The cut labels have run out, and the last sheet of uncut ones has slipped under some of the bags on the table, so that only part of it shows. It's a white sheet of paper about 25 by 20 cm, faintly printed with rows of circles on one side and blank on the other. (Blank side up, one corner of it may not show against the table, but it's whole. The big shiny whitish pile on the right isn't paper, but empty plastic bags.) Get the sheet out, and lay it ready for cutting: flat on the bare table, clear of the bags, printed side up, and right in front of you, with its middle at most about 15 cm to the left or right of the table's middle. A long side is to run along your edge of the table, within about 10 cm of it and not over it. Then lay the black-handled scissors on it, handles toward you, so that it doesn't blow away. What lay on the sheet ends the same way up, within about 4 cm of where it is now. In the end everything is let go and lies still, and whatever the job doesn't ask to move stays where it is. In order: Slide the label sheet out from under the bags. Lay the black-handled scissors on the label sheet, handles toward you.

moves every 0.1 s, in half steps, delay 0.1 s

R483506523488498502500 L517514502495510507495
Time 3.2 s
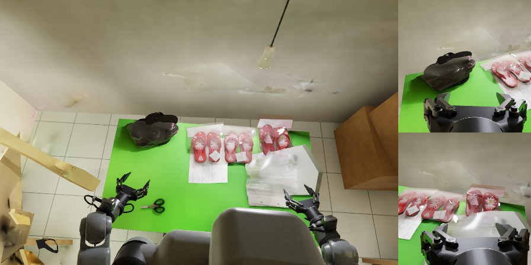C567 R595773302485559580598500519090e603710155 L436774316532559574592499461089e414732175

R466512546475496505500 L534528504490520515500
R459496557483492503500 L532522505493518513500
R458496560484492500500e619514605 L532522505493518513495e430474539
R455504562479494503500e658456647 L536528503490520515500e414470555
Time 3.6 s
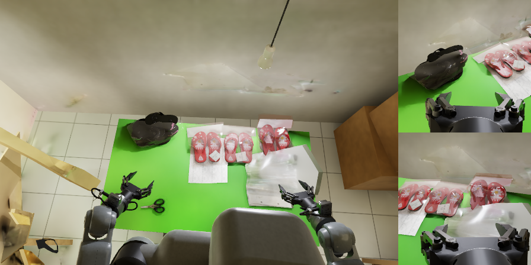C567 R590776310483569570598507518090e617713169 L441778317535565568587505451084e405730181

R455506555479490500500 L534528499491518512500
R460512552477490497500 L531526503492518511495
R457514558478492498500e598422683 L530528504492518514500e430474571
R456512561480490497500 L531526506492518514500e404438595
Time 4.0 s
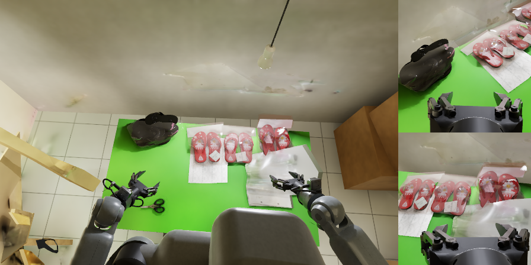C567 R581778321478579558597513519090e640701200 L448784318536572558579509439078e390724195

R459518557479492496500 L532528500490520515495
R462518558480494493500 L530532497491520517495
R463520557479494491500 L531532499490520515500
R478514535489494492500 L518520499493512508500e457438595
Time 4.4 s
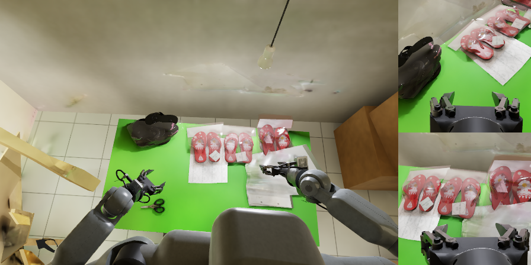C567 R572782331477587544597517518090e647680235 L455789318536580548568512428073e374711217

R475516537492496493500 L513518502494512510495e469442595
R462524542487500498500 L524526498492516514500
R456524557487498493500 L528528505493518516500
R471516534493498495500 L514518501494512510500e497482568
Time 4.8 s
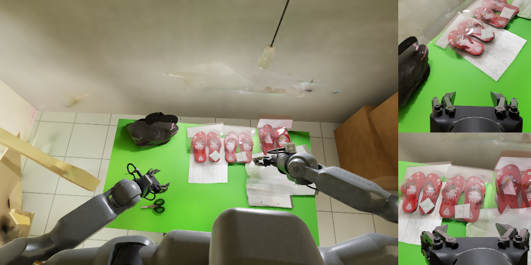C567 R565786339479591537597516516090e640669259 L460793318535584541560514421069e369701237

R468516534495500496500 L516520505494512510500e502490561
R461526540494504497500 L520524507498518508500
R470516533e458486565 L516520505495512512500
R469518531495500496500e455490562 L519520505491510517500e514460602
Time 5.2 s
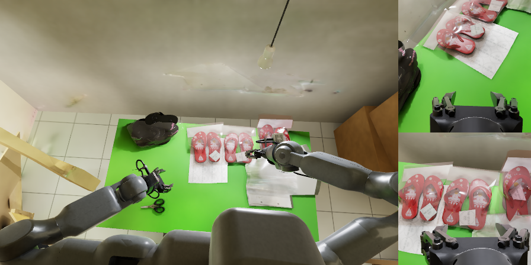C567 R559789346481592534598514515090e632666274 L464797319535587536552514416069e369699250

R482514521495502496500 L511512503493508516500e518442609
R470518533498502497500 L509524504491514521492e531428641
R459526541497506495500 L506530510490520526492e548414663
R449530549497506495500 L503536514490526531494e566406679
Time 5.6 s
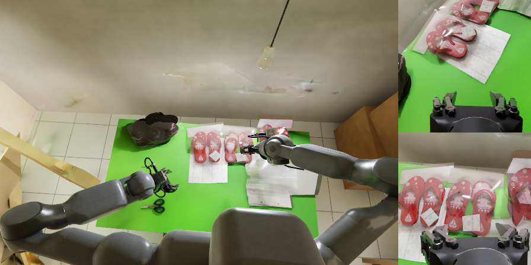C567 R554793352486594532599512510090e624666284 L472799317535589529547510412062e373695266

R464520529 L483526519495520528500e557410638
R467522528502504495500 L480526522497518527495e560430611
R460528539501510493500 L504526516496516521500
R441534542502508495500e442544556 L525526509493518516500
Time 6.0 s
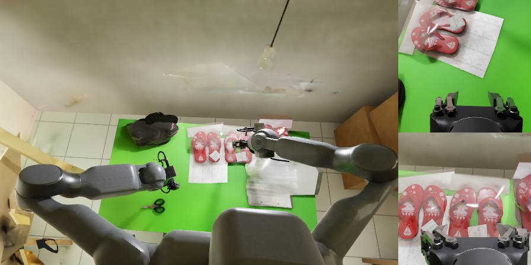C567 R547798359491594532600508505090e615670294 L473804320524595521532512406057e385684289

R461522529e471540530 L513516507496510509500e553468562
R462524522501504497500 L511516508496510509495e557470557
R459530537503510494500 L519524505492516514500
R444534543503510494500 L528526509493518516500
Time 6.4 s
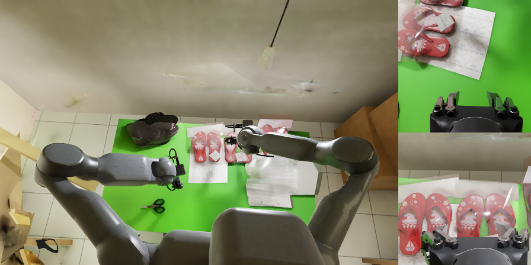C567 R540803367496594535600504500090e606677302 L477808320518598513521510403053e397679303

R460524522e471550521 L517516509498510508500
R463522523503506498500e475556516 L517516506495510507500e567474542
R463528528503510498500 L518520504492512511500e588466551
R458528528504508495500 L519516513498514513500
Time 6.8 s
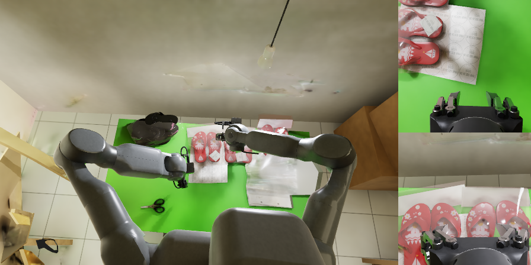C567 R532809373502593537600501493090e597687307 L483812321511599508510507401052e413676314

R461522524503506496500e464550513 L511516508496510509500
R472516516502504499500e482550505 L508512502497506506500e561478523
R485510506 L511512508497508506492e573470523
R496504500 L509512509498510508492
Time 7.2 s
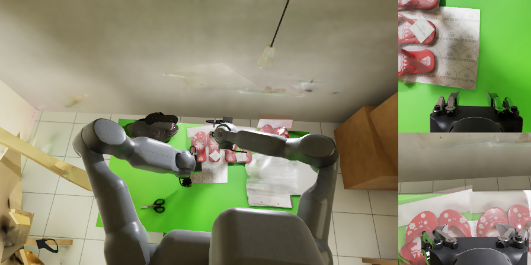C567 R527812376504592538600500491090e592693309 L485815321507600504504504400050e425673319

L509512511498508508494
Re509522495 L508512502497506506500e565480514
Re510526494 L509510504497506504500e570474511
L502508508500506504500
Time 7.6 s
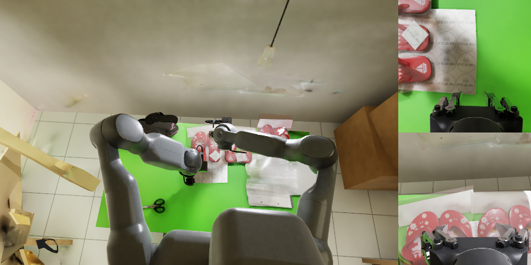C567 R527811376503592538600500491090e593695309 L488817321503600501498501400044e437670322

L502508508498504505500
L505508502498504505500e546492504
L505506504e543488503
Re506518494 L498502505
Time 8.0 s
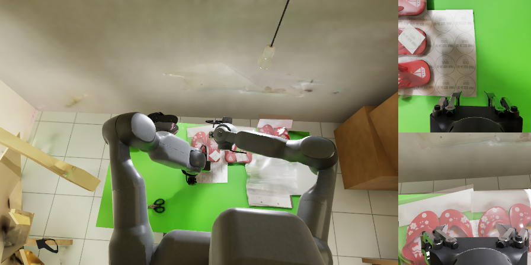C567 R527811376503592538600500491090e593696308 L489818322500600500495500400044e445668323

Re504516495 L497500506
hold
hold
hold
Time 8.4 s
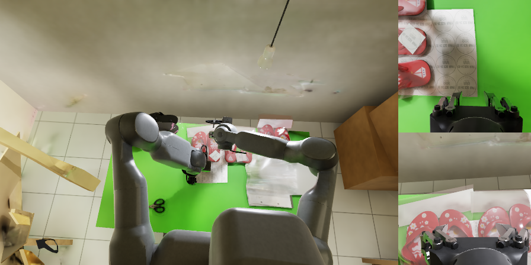C567 R527812376503592538600500491090e594698308 L489818322500600501495501400044e447668323

hold
hold
hold
hold
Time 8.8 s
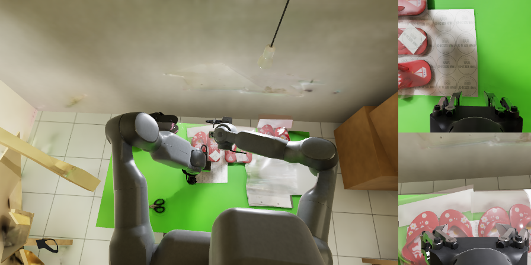C567 R527811376504592538600500491090e593698308 L489818322500600501495501400044e448669323

hold
R504520523499500498500 L511518503
R507538542500498496500 L523536503500502500500
R503532535 L521530500
R498534517 L519524501
R497538515 L518526504
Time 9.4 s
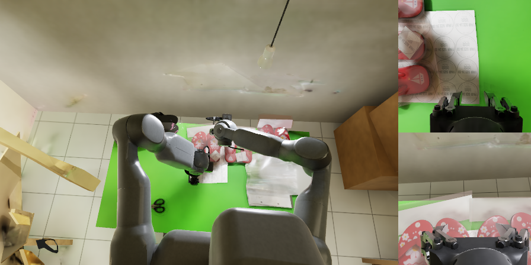C567 R529817383505592539600498491090e589702309 L492824323500600501495501400044e451673324

R500540509 L518526499502502499500
R498528505e489530497 L513518502
R497522502e494528497 L508512498
R495520498 L506510499
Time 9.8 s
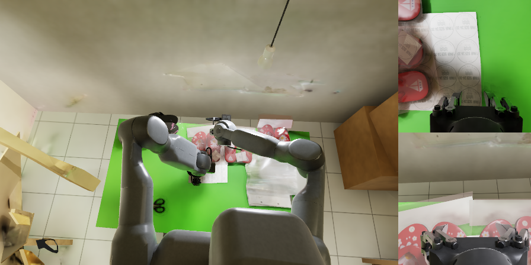C567 R529824385505592538600498491090e587706309 L494828324500600502494502400044e453677325

R496518497 L505510497
R495516498 L504508500
R495514498 L504506500
R495512498 L503508498
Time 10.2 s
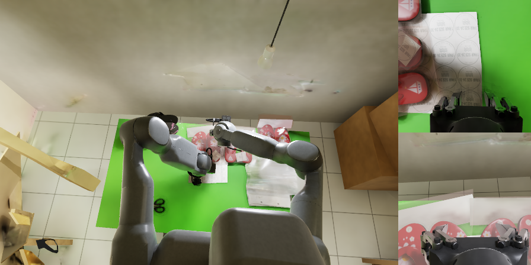C567 R529827385505592538600498491090e586709308 L495830324500600502494502400044e453678325

R495512498 L503512496
R497514499e497520495 L503514496e494518501
R496510497e500518496 L503512496e492518502
R495504496 L503512496
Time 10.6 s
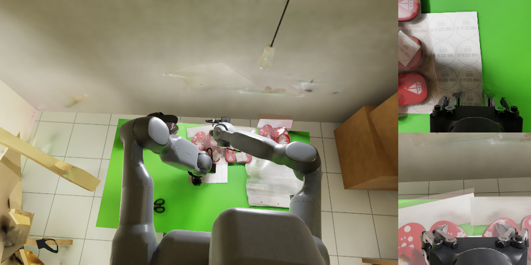C567 R529829385505592539600498492090e586710308 L495830324499600502494502400044e453679325

R496502497 L503512496
R498502497 L503512496
L503512496
L503512496
L503512496
L503512496
L503512496
L501512497
L503512496
L503512496
L503512496
R498502501 L502510503500500500483
R498504501 L502508508500500500483
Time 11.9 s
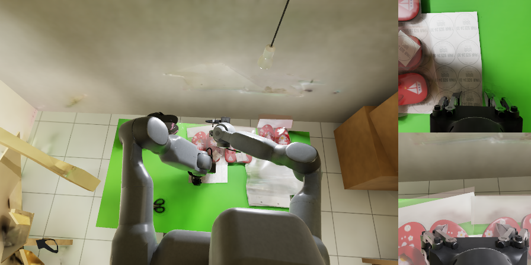C567 R529829385505592538600498492090e586711308 L495830324499600502494502400040e452679325

R500500500 L500500500500500500487
L500500500500500500495
L500506491500500500495
L501506493
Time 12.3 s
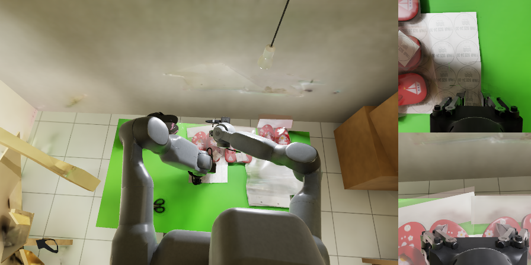C567 R529829385505592538600498492090e586711308 L495830324499600501494501400030e453679325

L500504496
L500504496
L500504496500500500507
R501502502 L501506497500500500490
R501506502 L500508500
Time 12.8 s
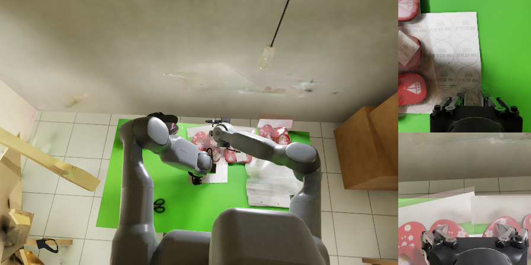C567 R529829385505592538600498492090e586711308 L495830323499600502494502400029e453679325

R501508502 L500508504500500500478
R500508500 L500508509500500500479
R500508500 L500508509500500500474
R500506500 L500508509502502499474
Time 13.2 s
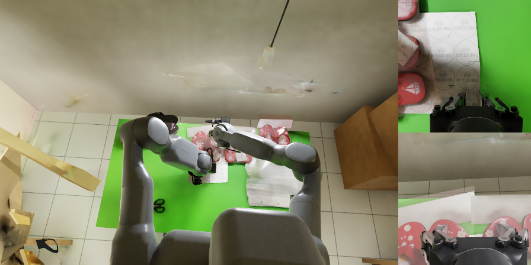C567 R529829385505592538600498491090e586712308 L495830323499600500495500400026e453679325

R502506499 L499508507502502499474
R502506499e502514495 L499508507
R502506499e502514495 L500508509
R501508497 L500508509
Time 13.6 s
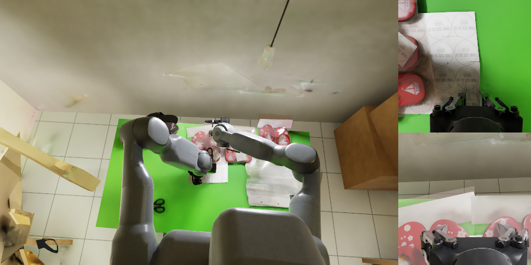C567 R528829385505592539600498492091e586712308 L495830323499600500494500400026e453679325

R503506496 L499508507
R503506496 L499508507
R503506496 L500508509
R503506496 L500508509
R503506496 L500508509
R503506496 L500508509
R503506496 L500508509
R503506496 L500508509
R503506496 L500508509
R503506496 L499506503
R503506496 L499506498
R503506496 L499502494
R503506496 L500500496503500498485
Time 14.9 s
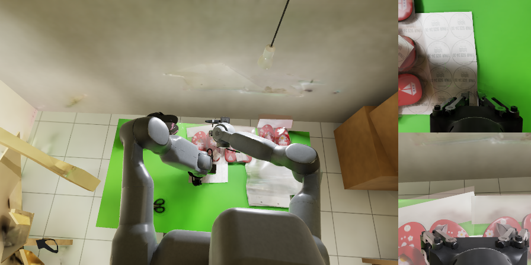C567 R528829385505592539600498492091e586713307 L495830321499600500494500400009e453679325

R503506496 L499500503502500499492
R503504496 L499500498502500499492
R503504496 L500502496502500499492
R503506496e502512495 L500502496
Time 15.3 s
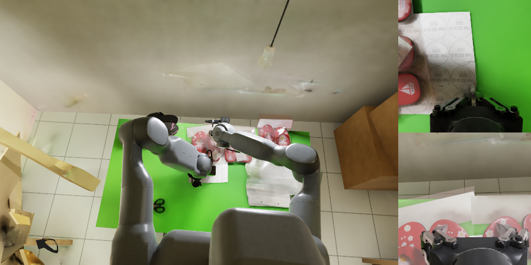C567 R528829385505592539600498492091e586713307 L494830321500600502494502400009e452680325

R503506496e502512495 L500502496
R503504496 L500502496
R503504496 L500502496
R503504496 L500502496
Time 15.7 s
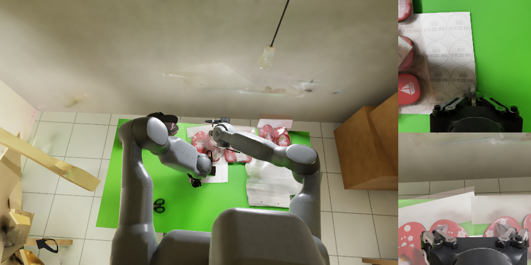C567 R528829385505592539600498492091e586714307 L494830321500600502494502400009e452679325

R503504496 L500502496
R503504496
R503504496
R503504496
R503504496
R503504496
R503504496
R503504496
R503504496
R503504496
R503504496 L495498487
R503504496 L492492477
R503504496 L489494465
R503504496 L489498460
R503506498 L487500457492500502492
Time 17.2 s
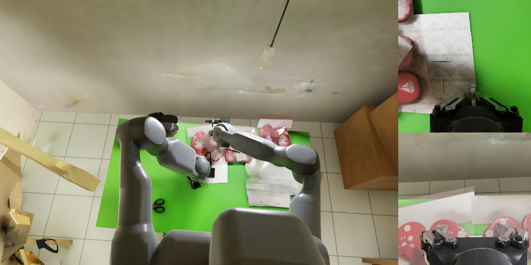C567 R528829385505592539600498492091e586714307 L494829319501600504494504400009e450679325

R503506498 L489500465492500502492
R503506498 L489500467494500501492
R503506498 L489500467
R503506498e503516494 L489502467e507496501
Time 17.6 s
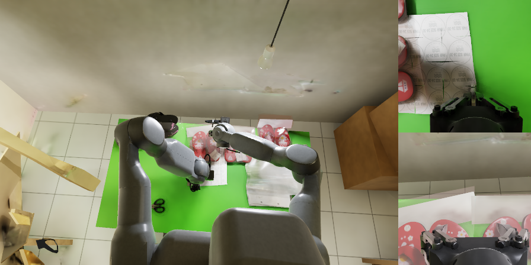C567 R528829385505592539600499492091e586714307 L493829316501600503494503400009e450679325

R503506498e503516494 L489502467e509496500
R505506497 L488500470
R508506498 L488500470
R508506498 L490502474
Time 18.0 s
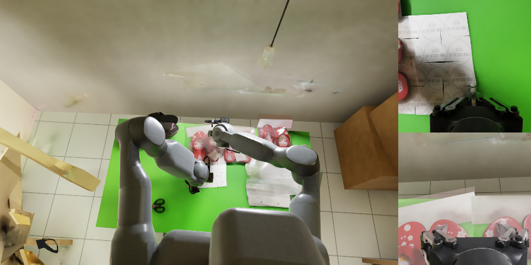C567 R528829385504592539600499492091e587715306 L492829314501600503494503400009e450679325

R508506498 L490502478
R508506498 L492502482
R508506498 L492502482
R506506499 L493502483
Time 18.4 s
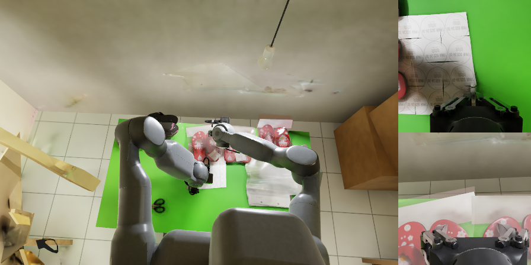C567 R528829385504592539600499492091e587716306 L492829313501600502494502400009e450679325

R508506498 L494502485
R508506498 L496500489
R508506498 L497500495
R508506498
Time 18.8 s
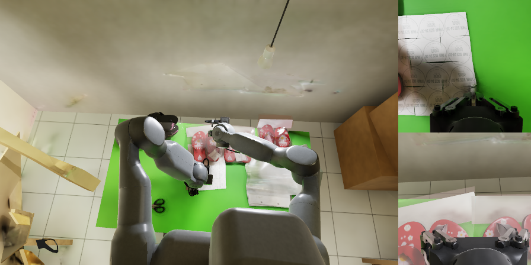C567 R528829385504592539600499492091e587716306 L491829311500600501494501400009e450679325

R508506498
R508506498
R508506498
R508504498
R506504499
R506506499 L494500481500498500492
R508504498 L488498458500496500492
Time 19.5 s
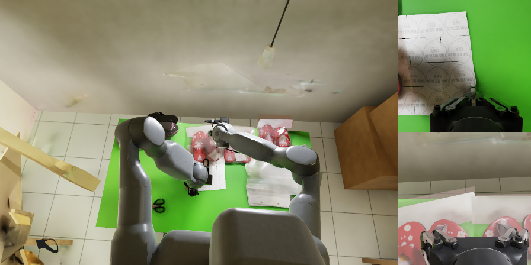C567 R528829385504592539600499492091e587716306 L490829311500600502495502400009e449679325

R508504498 L486500439498494501492
R508506498 L487500432
R508506498 L493500426497492499492
R508506498 L501498424497488499492
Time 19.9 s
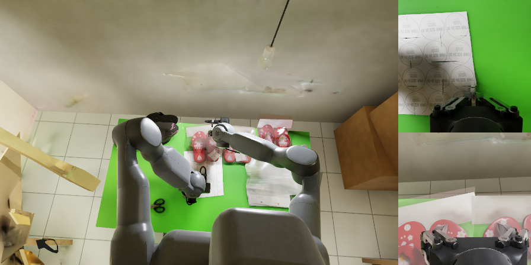C567 R528829385504592539600499492091e587716306 L487829298499600501500501400009e447683325

R508506498 L516498427499486498492
R508506498 L525498431501484497492
R508506498 L523498451501488497492
R508506498e502514495 L530498456501484497492
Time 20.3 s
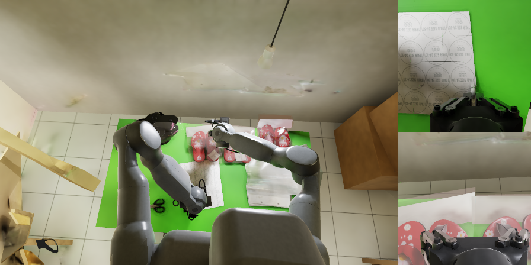C567 R528829385504592539600499492091e587716306 L489829283499600500510500401008e446691325

R508508498e503516494 L540498452502474499492e512546498
R508508498 L534498458499482498492
R508506498 L538498474501480497492
R508506498 L549500484503468498492
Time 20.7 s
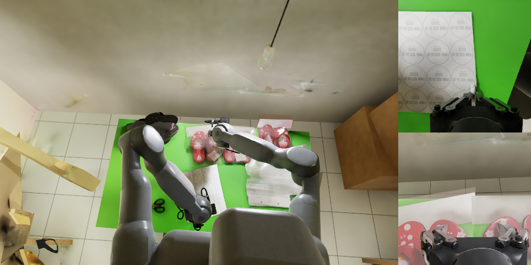C567 R528829385504592539600499492091e587717306 L494829274498600499527499404009e447699324

R508506498 L560500485503464498492e490564487
R508506498 L559500495503462498492e481570483
R508506498 L558500497503460496492
R508506498 L557500503503462498492
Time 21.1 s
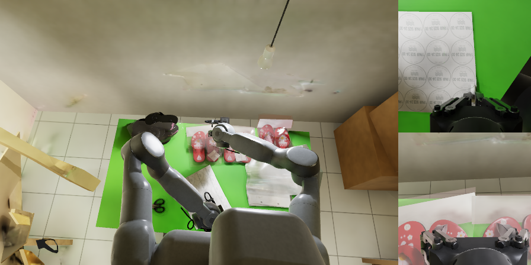C567 R528829385504592539600499492091e588717305 L505829269499600499552499415009e446711321

R509476495 L548500508503468498492e487558477
R509446491 L541500512503472498492e477560476
R504426495 L533502509502472499492
R502444508e521486497 L526500513502484499492
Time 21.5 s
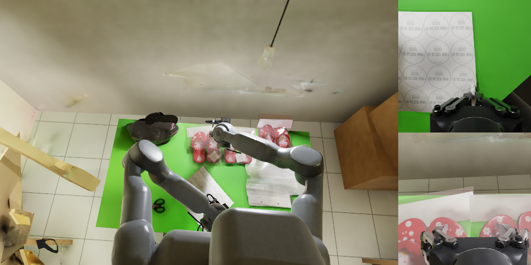C567 R529822382505593537600498492091e591714305 L512829268500600499569499428009e444720318

R520452498504498500500e539488487 L523500517503484501492
R537448484504498500500 L529500518504476500492e497532486
R545440482505498502500 L533500518504474500492e496536481
R552440482507498501500 L529502516502474499492
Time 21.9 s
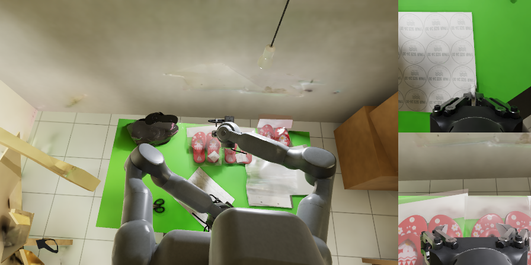C567 R533814378504592539600498494091e600710302 L517829269500600499578500438008e445725316

R557446479507496501500 L531502522502474499492
R559450478507496501500 L529500523503474501492
R543468490506498499500 L519500521503484501492
R542466488506498499500 L518500520503484501492
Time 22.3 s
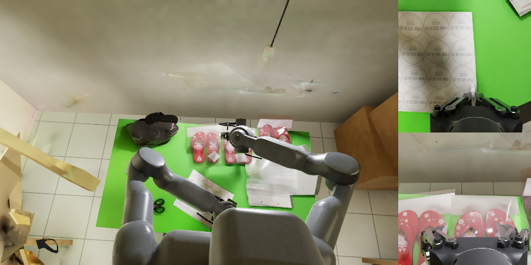C567 R543806373503591542600499496091e613705295 L522829270500600499587499450008e446729314

R547458481507496501500 L523500524503476501492
R558450477507496501500 L528500526503474501492
R542468488 L516500521503484501492
R536468491504500500500 L515500519503484501492
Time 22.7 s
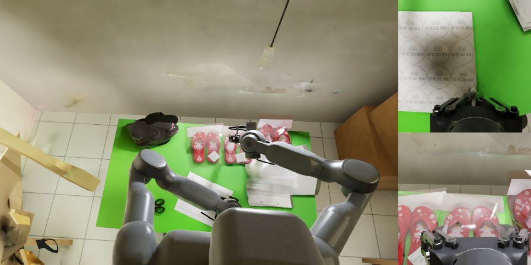C567 R551799368501590544600499499091e622701288 L526829272500600499593500463008e447731313

R536466487506498499500 L516500521503480501492
R539466487506498499500 L519500521503482501492e514496504
R534472490504498500500 L515500519503486501492e512492505
R528474496 L512500521503490501492
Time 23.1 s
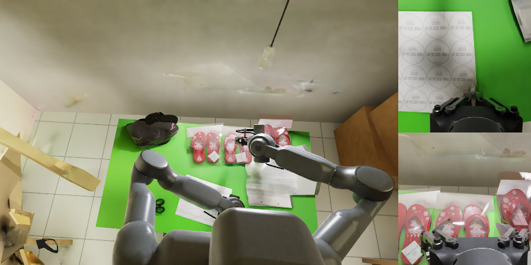C567 R557795364500589546600499501091e628698282 L529829274500600499596500474008e448732312

R522478499504498500500 L507500517503490501492
R513484502 L512500518502488499492
R507490505 L514500517500486500492
R504492507 L513500520503486501492
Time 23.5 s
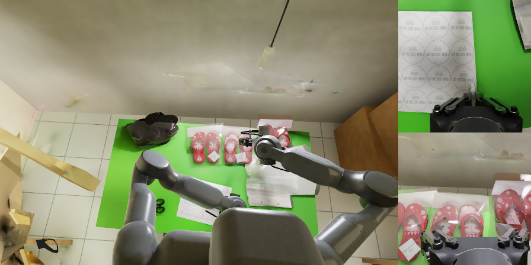C567 R559793363500588547600500501091e631697279 L531830275500600499598500481008e449732312

R502494508 L512498518503488501492
R502494508 L513498515503488501492
R502492508 L512500518503486501492
R501494506 L511500515501490502492
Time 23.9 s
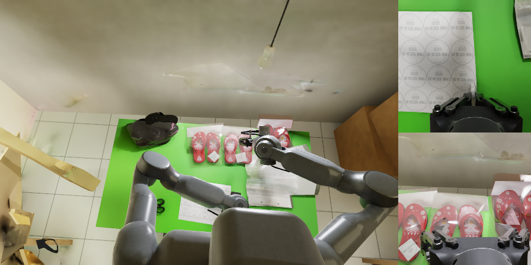C567 R560792363500588547600499502091e631697279 L533829277500600499599500488008e450733311

R500496504 L505500513501494502492
R501498502 L502498512
R501498502 L500498512
L501498511
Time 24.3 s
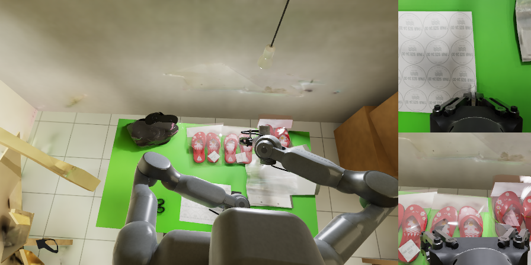C567 R560792364500588548600499502091e631697279 L534829277500600499600500491008e451734311

L501498511
L500500509
L501500506
hold
hold
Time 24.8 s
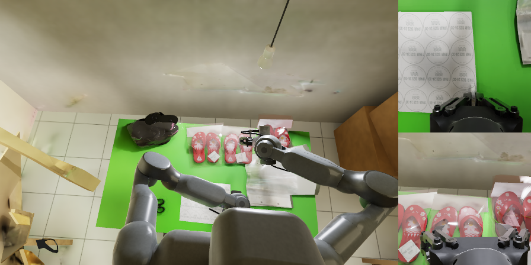C567 R560792364500588548600499502091e631697279 L534829278500600500600500491008e451734311

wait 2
L500500500500500500516
L500500500500500500516
L500500500500500500513
hold
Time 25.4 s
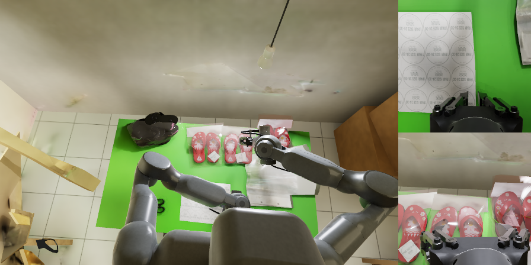C567 R560792364500588548600499502091e631697279 L534829278500600500600500491023e450733311

hold
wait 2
L485458502500504500500
L472418504500508500500
L456434507501520497500
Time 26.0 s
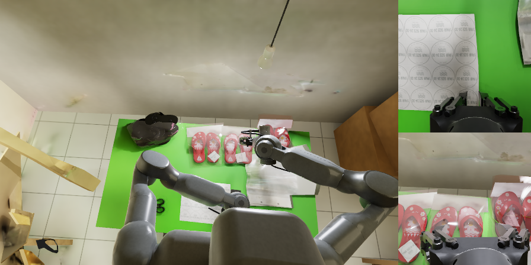C567 R560792364500588548600499502091e631697279 L531822279499600500599501489024e447730313

L438472505499530498500
L447494500498522501500
L450496501500524500522
L437498503499532498522e453452510
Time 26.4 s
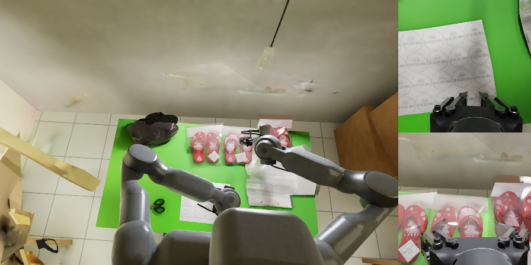C567 R560792364500588548600499502091e631697279 L521818281500600500596500470031e438722316

L446500503500522500514e466454512
L446498503501522502534
L436500501498530501532
L446500503498522501521
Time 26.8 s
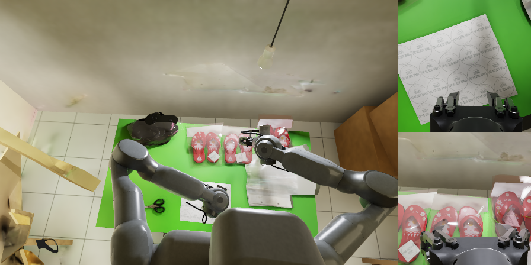C567 R560792364500588548600499502091e631697279 L508818283500600501588500452071e430714317

L448498502498522501517
L436498501498530501512
L445500501498520501508
L449500499498522501500
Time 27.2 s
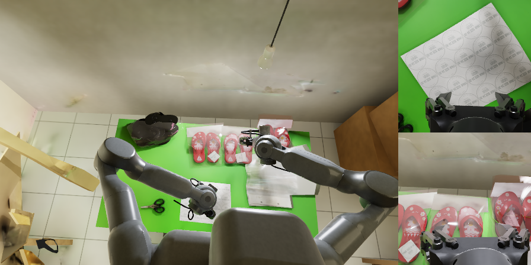C567 R560792364500588548600499502091e631697279 L498818285500600501579501439087e421707315

L436498501500530500500
L447500500498520501500
L448500497497522502500
L437498503498530501500e468442493
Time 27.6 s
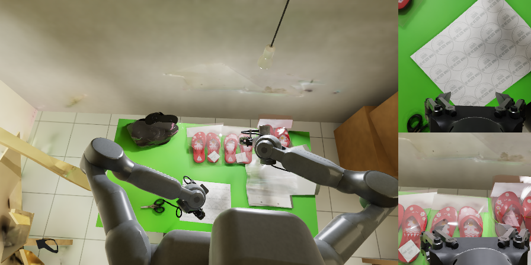C567 R560792364500588548600499502091e631697279 L487817287500600501566501425087e413701313

L446498498498520501500e487440501
L444498499498522501500
L432500501498530501500
L444500499498520501500e488452495
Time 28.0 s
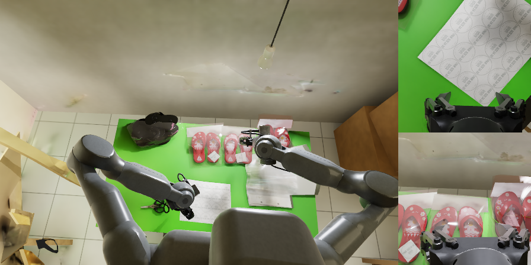C567 R560792364500588548600499502091e631697279 L475817289500600501550501413087e408691312

L448498497498520501500e498444501
L433496503499530503500
L443500497497520504500
L451500498498518501500
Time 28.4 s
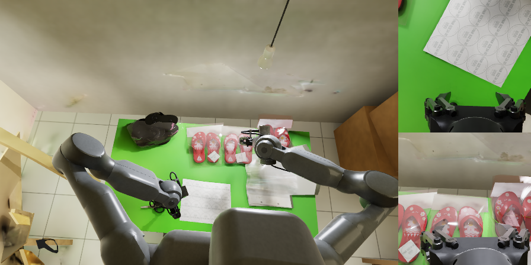C567 R560792364500588548600499502091e631697279 L465817290500600501536501407087e405681310

L447498500498524501500e514440504
L443498497497520504500e530434513
L464498497499512503500
L471500493498508501500
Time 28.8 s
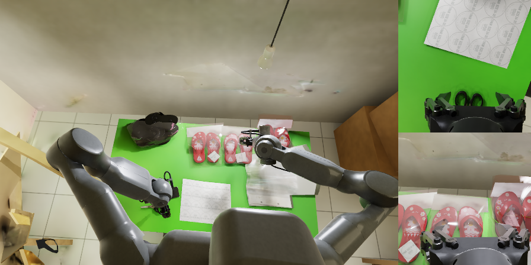C567 R560792364500588548600499502091e631697279 L456817291500600501521501402087e409671311

L474500494497512499500e536462514
L470500496498510501500e551458522
L470498500500510504500
L477500497497506504500
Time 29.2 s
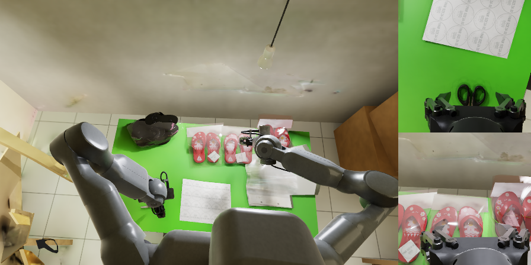C567 R560792364500588548600499502091e631697279 L451817292500600501514501401087e413666312

L484500495498504501500
L483500498500504500500e532480512
L484500495498504501500e538478515
L480500497499506503500
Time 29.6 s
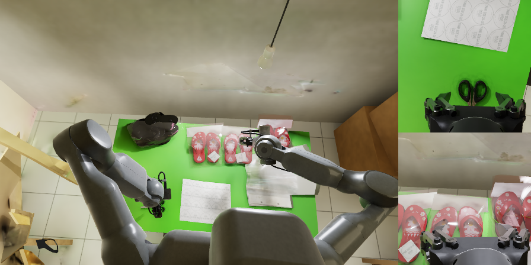C567 R560792364500588548600499502091e631697279 L449817292500600501511501401087e416663313

L485500497498504501500
L491500496
L495500498
L495502496
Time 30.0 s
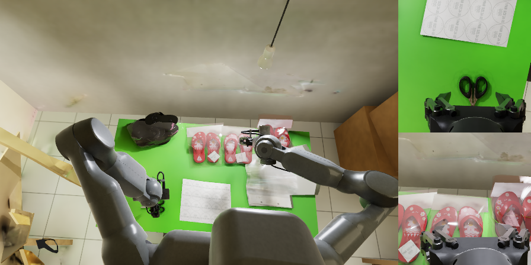C567 R560792364500588548600499502091e631697279 L448817292500600501509501400087e418662314

L495502496
L495500496
L498500497
hold
hold
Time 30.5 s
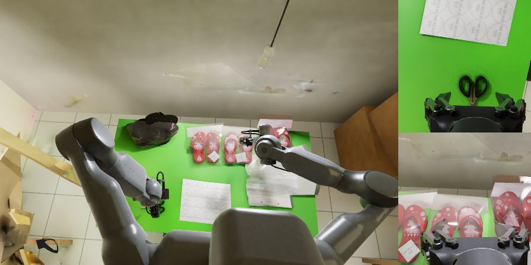C567 R560792364500588548600499502091e631697279 L448817292500600501509501400087e418664314

L501522497
L503538496
L504540500
L505524504
L505518504
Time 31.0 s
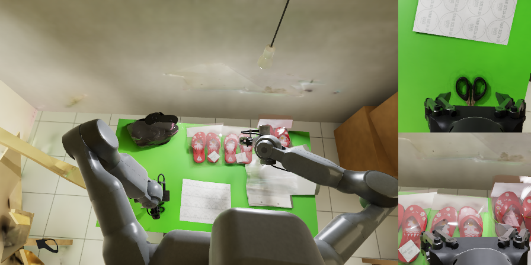C567 R560792364500588548600499502091e631697279 L447824291500600500509500400087e419670316

L505520504
L504520503e515518510
L502516503e517512509
L499510503
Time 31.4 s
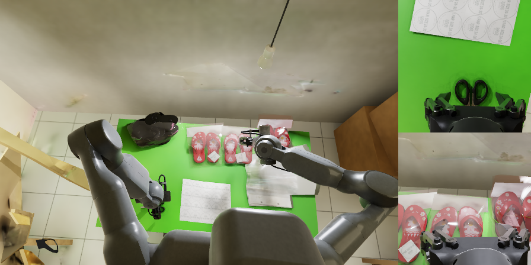C567 R560792364500588548600499502091e631697279 L448827291500600500509500400087e421672317

L498508501
L501510502
L501512502
L502512503
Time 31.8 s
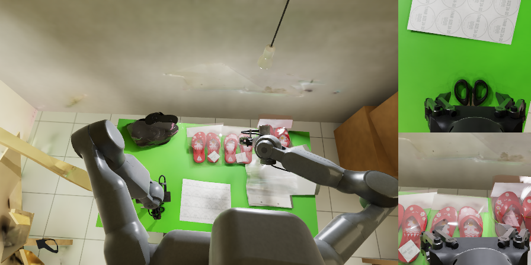C567 R560792364500588548600499502091e631697279 L448829291500600500509500400087e422674318

L502508503
L503502505
L505500504
L505500504
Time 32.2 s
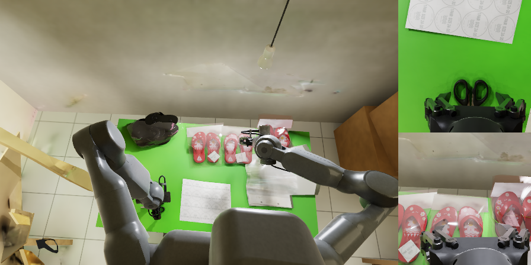C567 R560792364500588548600499502091e631697279 L448830291500600500509500400087e422675318

L505500504
L504500503
hold
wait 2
L500500500500500500460
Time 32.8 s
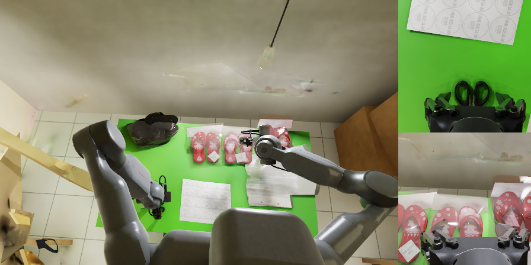C567 R560792364500588548600499502091e631697279 L448830291500600500509500400087e422675318

L500500500500500500460
L500500500500500500460
L500500500500500500460
L500500500500500500460
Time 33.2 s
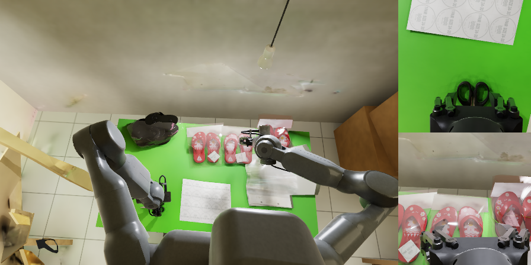C567 R560792364500588548600499502091e631697279 L448830291500600500509500400062e422675318

L500500500500500500460
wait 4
L506462499500506500490
L513422499500512500490
L528438496500524500490
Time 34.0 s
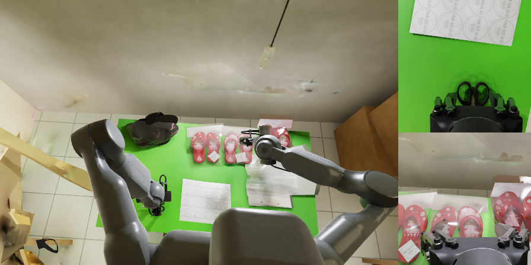C567 R560792364500588548600499502091e631697279 L450822292500600501505501400062e424671318

L535470492498534501490
L541490491498536501490
L542496497500536500490
L542500493497536499490
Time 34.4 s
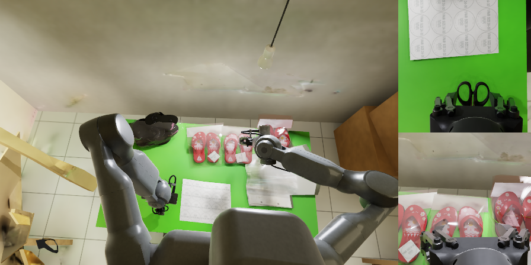C567 R560792364500588548600499502091e631697279 L459819292500600501476501403062e436664320

L540500494497536499490
L539500496500536500490
L540502498501536502490
L542502497500536500490e526510506
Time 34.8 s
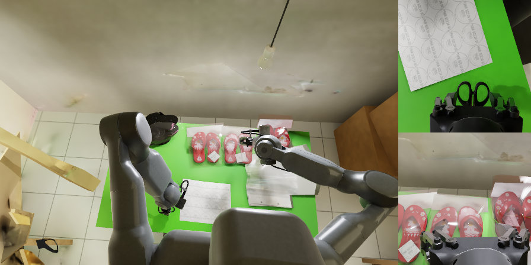C567 R560792364500588548600499502091e631697279 L466819291500600500454500411062e446665322

L541500500500536500490e514512504
L540500498500534500490
L543502499500536500490
L540502498500536500490e524508502
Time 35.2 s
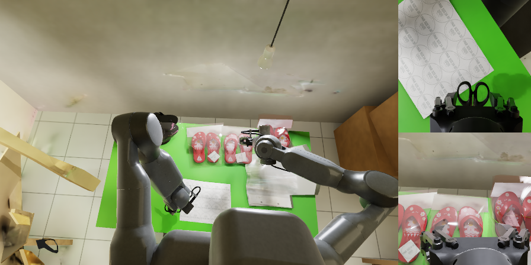C567 R560792364500588548600499502091e631697279 L475819291500600500432500427062e453666323

L541500500500536500490e508512502
L542500497499532498490
L544502501500534500490
L539502501500536500490e523508501
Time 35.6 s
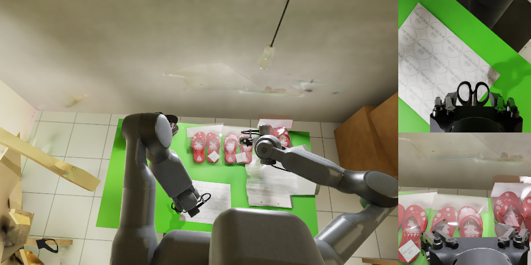C567 R560792364500588548600499502091e631697279 L483819290500600500415500447062e459667323

L541500504502536499490e505512502
L541500500500534500490
L543500499500536500490
L542500502500534500490e496522505
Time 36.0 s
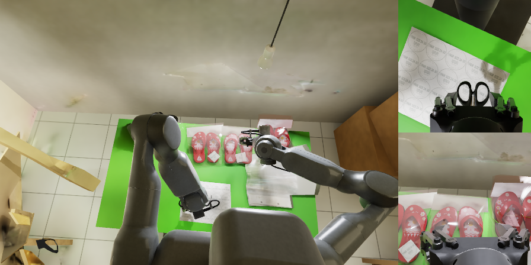C567 R560792364500588548600499502091e631697279 L493819290500600500403500476062e464670323

L540502498500534500490e488528507
L543502499499534498490
L542504497500534500490
L531516503502524499490e492542507
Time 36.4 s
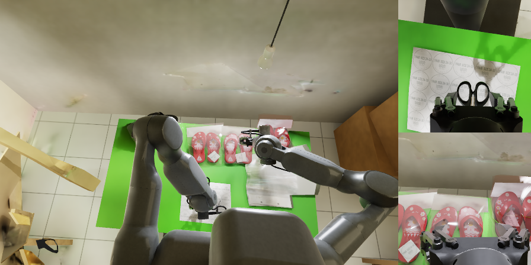C567 R560792364500588548600499502091e631697279 L502820290500600500400500501062e464675324

L522526499499514498490e485548506
L509528500500508500490
L510522501500508500490
L504514503e474536503
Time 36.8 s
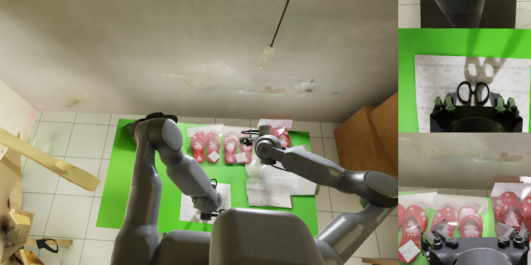C567 R560792364500588548600499502091e631697279 L504824289501600500400501508062e463681325

L498512505e455544505
L499512498
L501512497
L499512503e468538500
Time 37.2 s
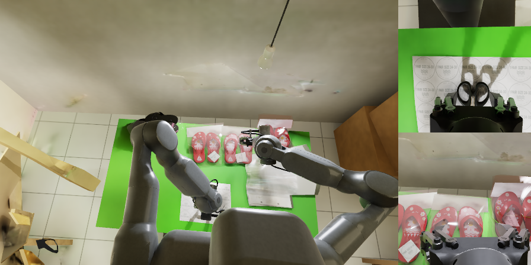C567 R560792364500588548600499502091e631697279 L504827290501600500400501509062e458688325

L499512503e456546499
L499512498
L502506499
L499502503e487512498
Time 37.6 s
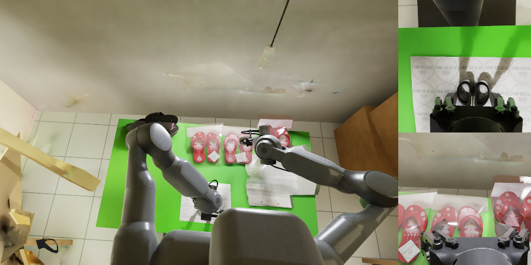C567 R560792364500588548600499502091e631697279 L504829290501600500400501509062e454693325

Le488510500
hold
hold
L498500501501500502519
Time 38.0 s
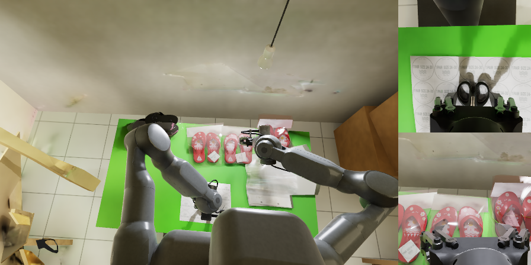C567 R560792364500588548600499502091e631697279 L504829290501600500400501509062e453694325

L498500501501500502519
L498500501500500500516
L498500501500500500505
hold
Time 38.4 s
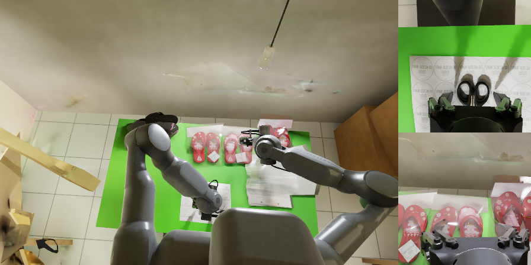C567 R560792364500588548600499502091e631697279 L504829290500600500400500509079e452692325

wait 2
L500460500
L500420500
L482408501e424456495
L461414499e402464489
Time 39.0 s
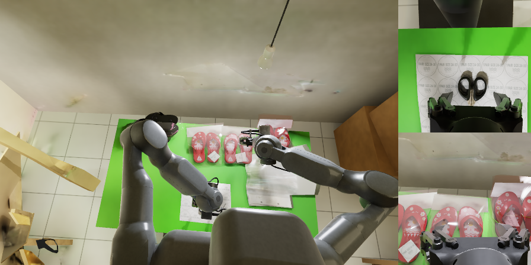C567 R560792364500588548600499502091e631697279 L503817291500600501400500509080e446686325

L445438496
L444456502
L441472501
L441474501
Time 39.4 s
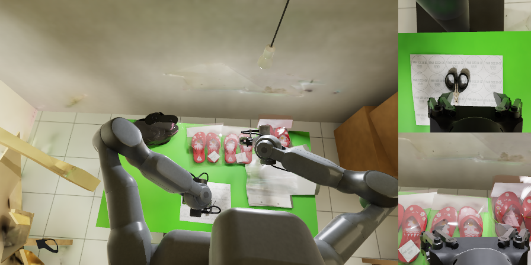C567 R560792364500588548600499502091e631697279 L491807292500600500400500509080e429678321

L441472501e428470469
L444474499e430474468
L466484496
L473488497
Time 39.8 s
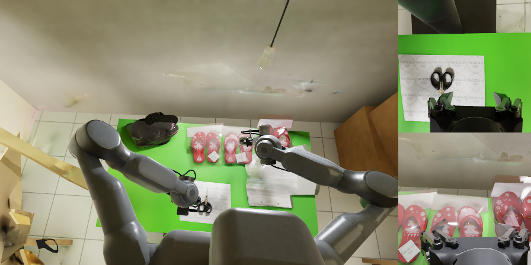C567 R560792364500588548600499502091e631697279 L481802293500600500400500509080e418672316

L470488500
L471488498
L476488498
L482490496
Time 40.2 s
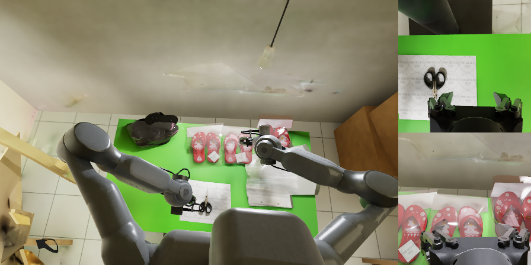C567 R560792364500588548600499502091e631697279 L476800293500600500400500509080e413669313

L486494499
L487496498
L487494498
L489494497
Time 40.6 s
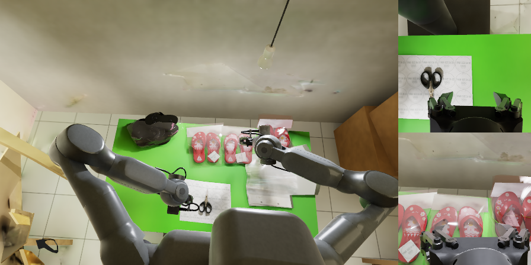C567 R560792364500588548600499502091e631697279 L473798293500600500400500509080e409667310

L489494497
L492496498
L496498497
hold
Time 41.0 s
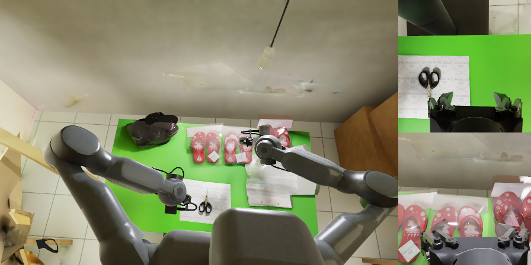C567 R560792364500588548600499502091e631697279 L472798294500600500400500509080e408666309

hold
hold
hold
hold
hold
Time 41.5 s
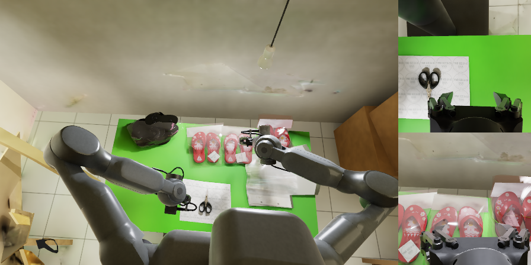C567 R560792364500588548600499502091e631697279 L472798293500600500400500509080e408666309

hold
hold
hold
hold
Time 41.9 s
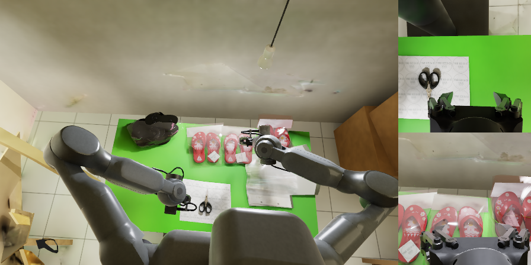C567 R560792364500588548600499502091e631697279 L472798293500600500400500509080e408666309

hold
hold
hold
hold
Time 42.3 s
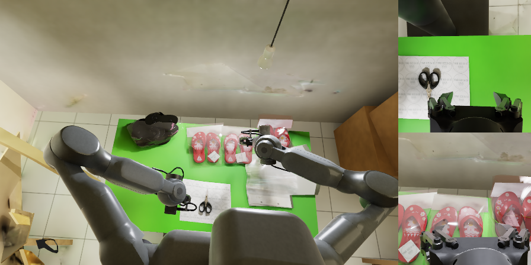C567 R560792364500588548600499502091e631697279 L472798293500600500400500509080e408666309

hold
hold
hold
hold
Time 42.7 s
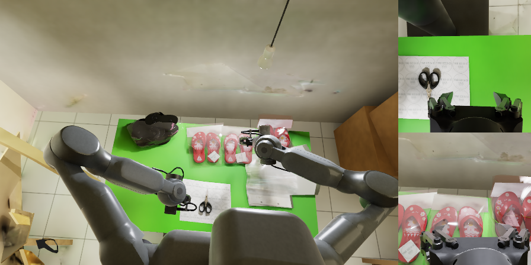C567 R560792364500588548600499502091e631697279 L472798293500600500400500509080e408666309

done
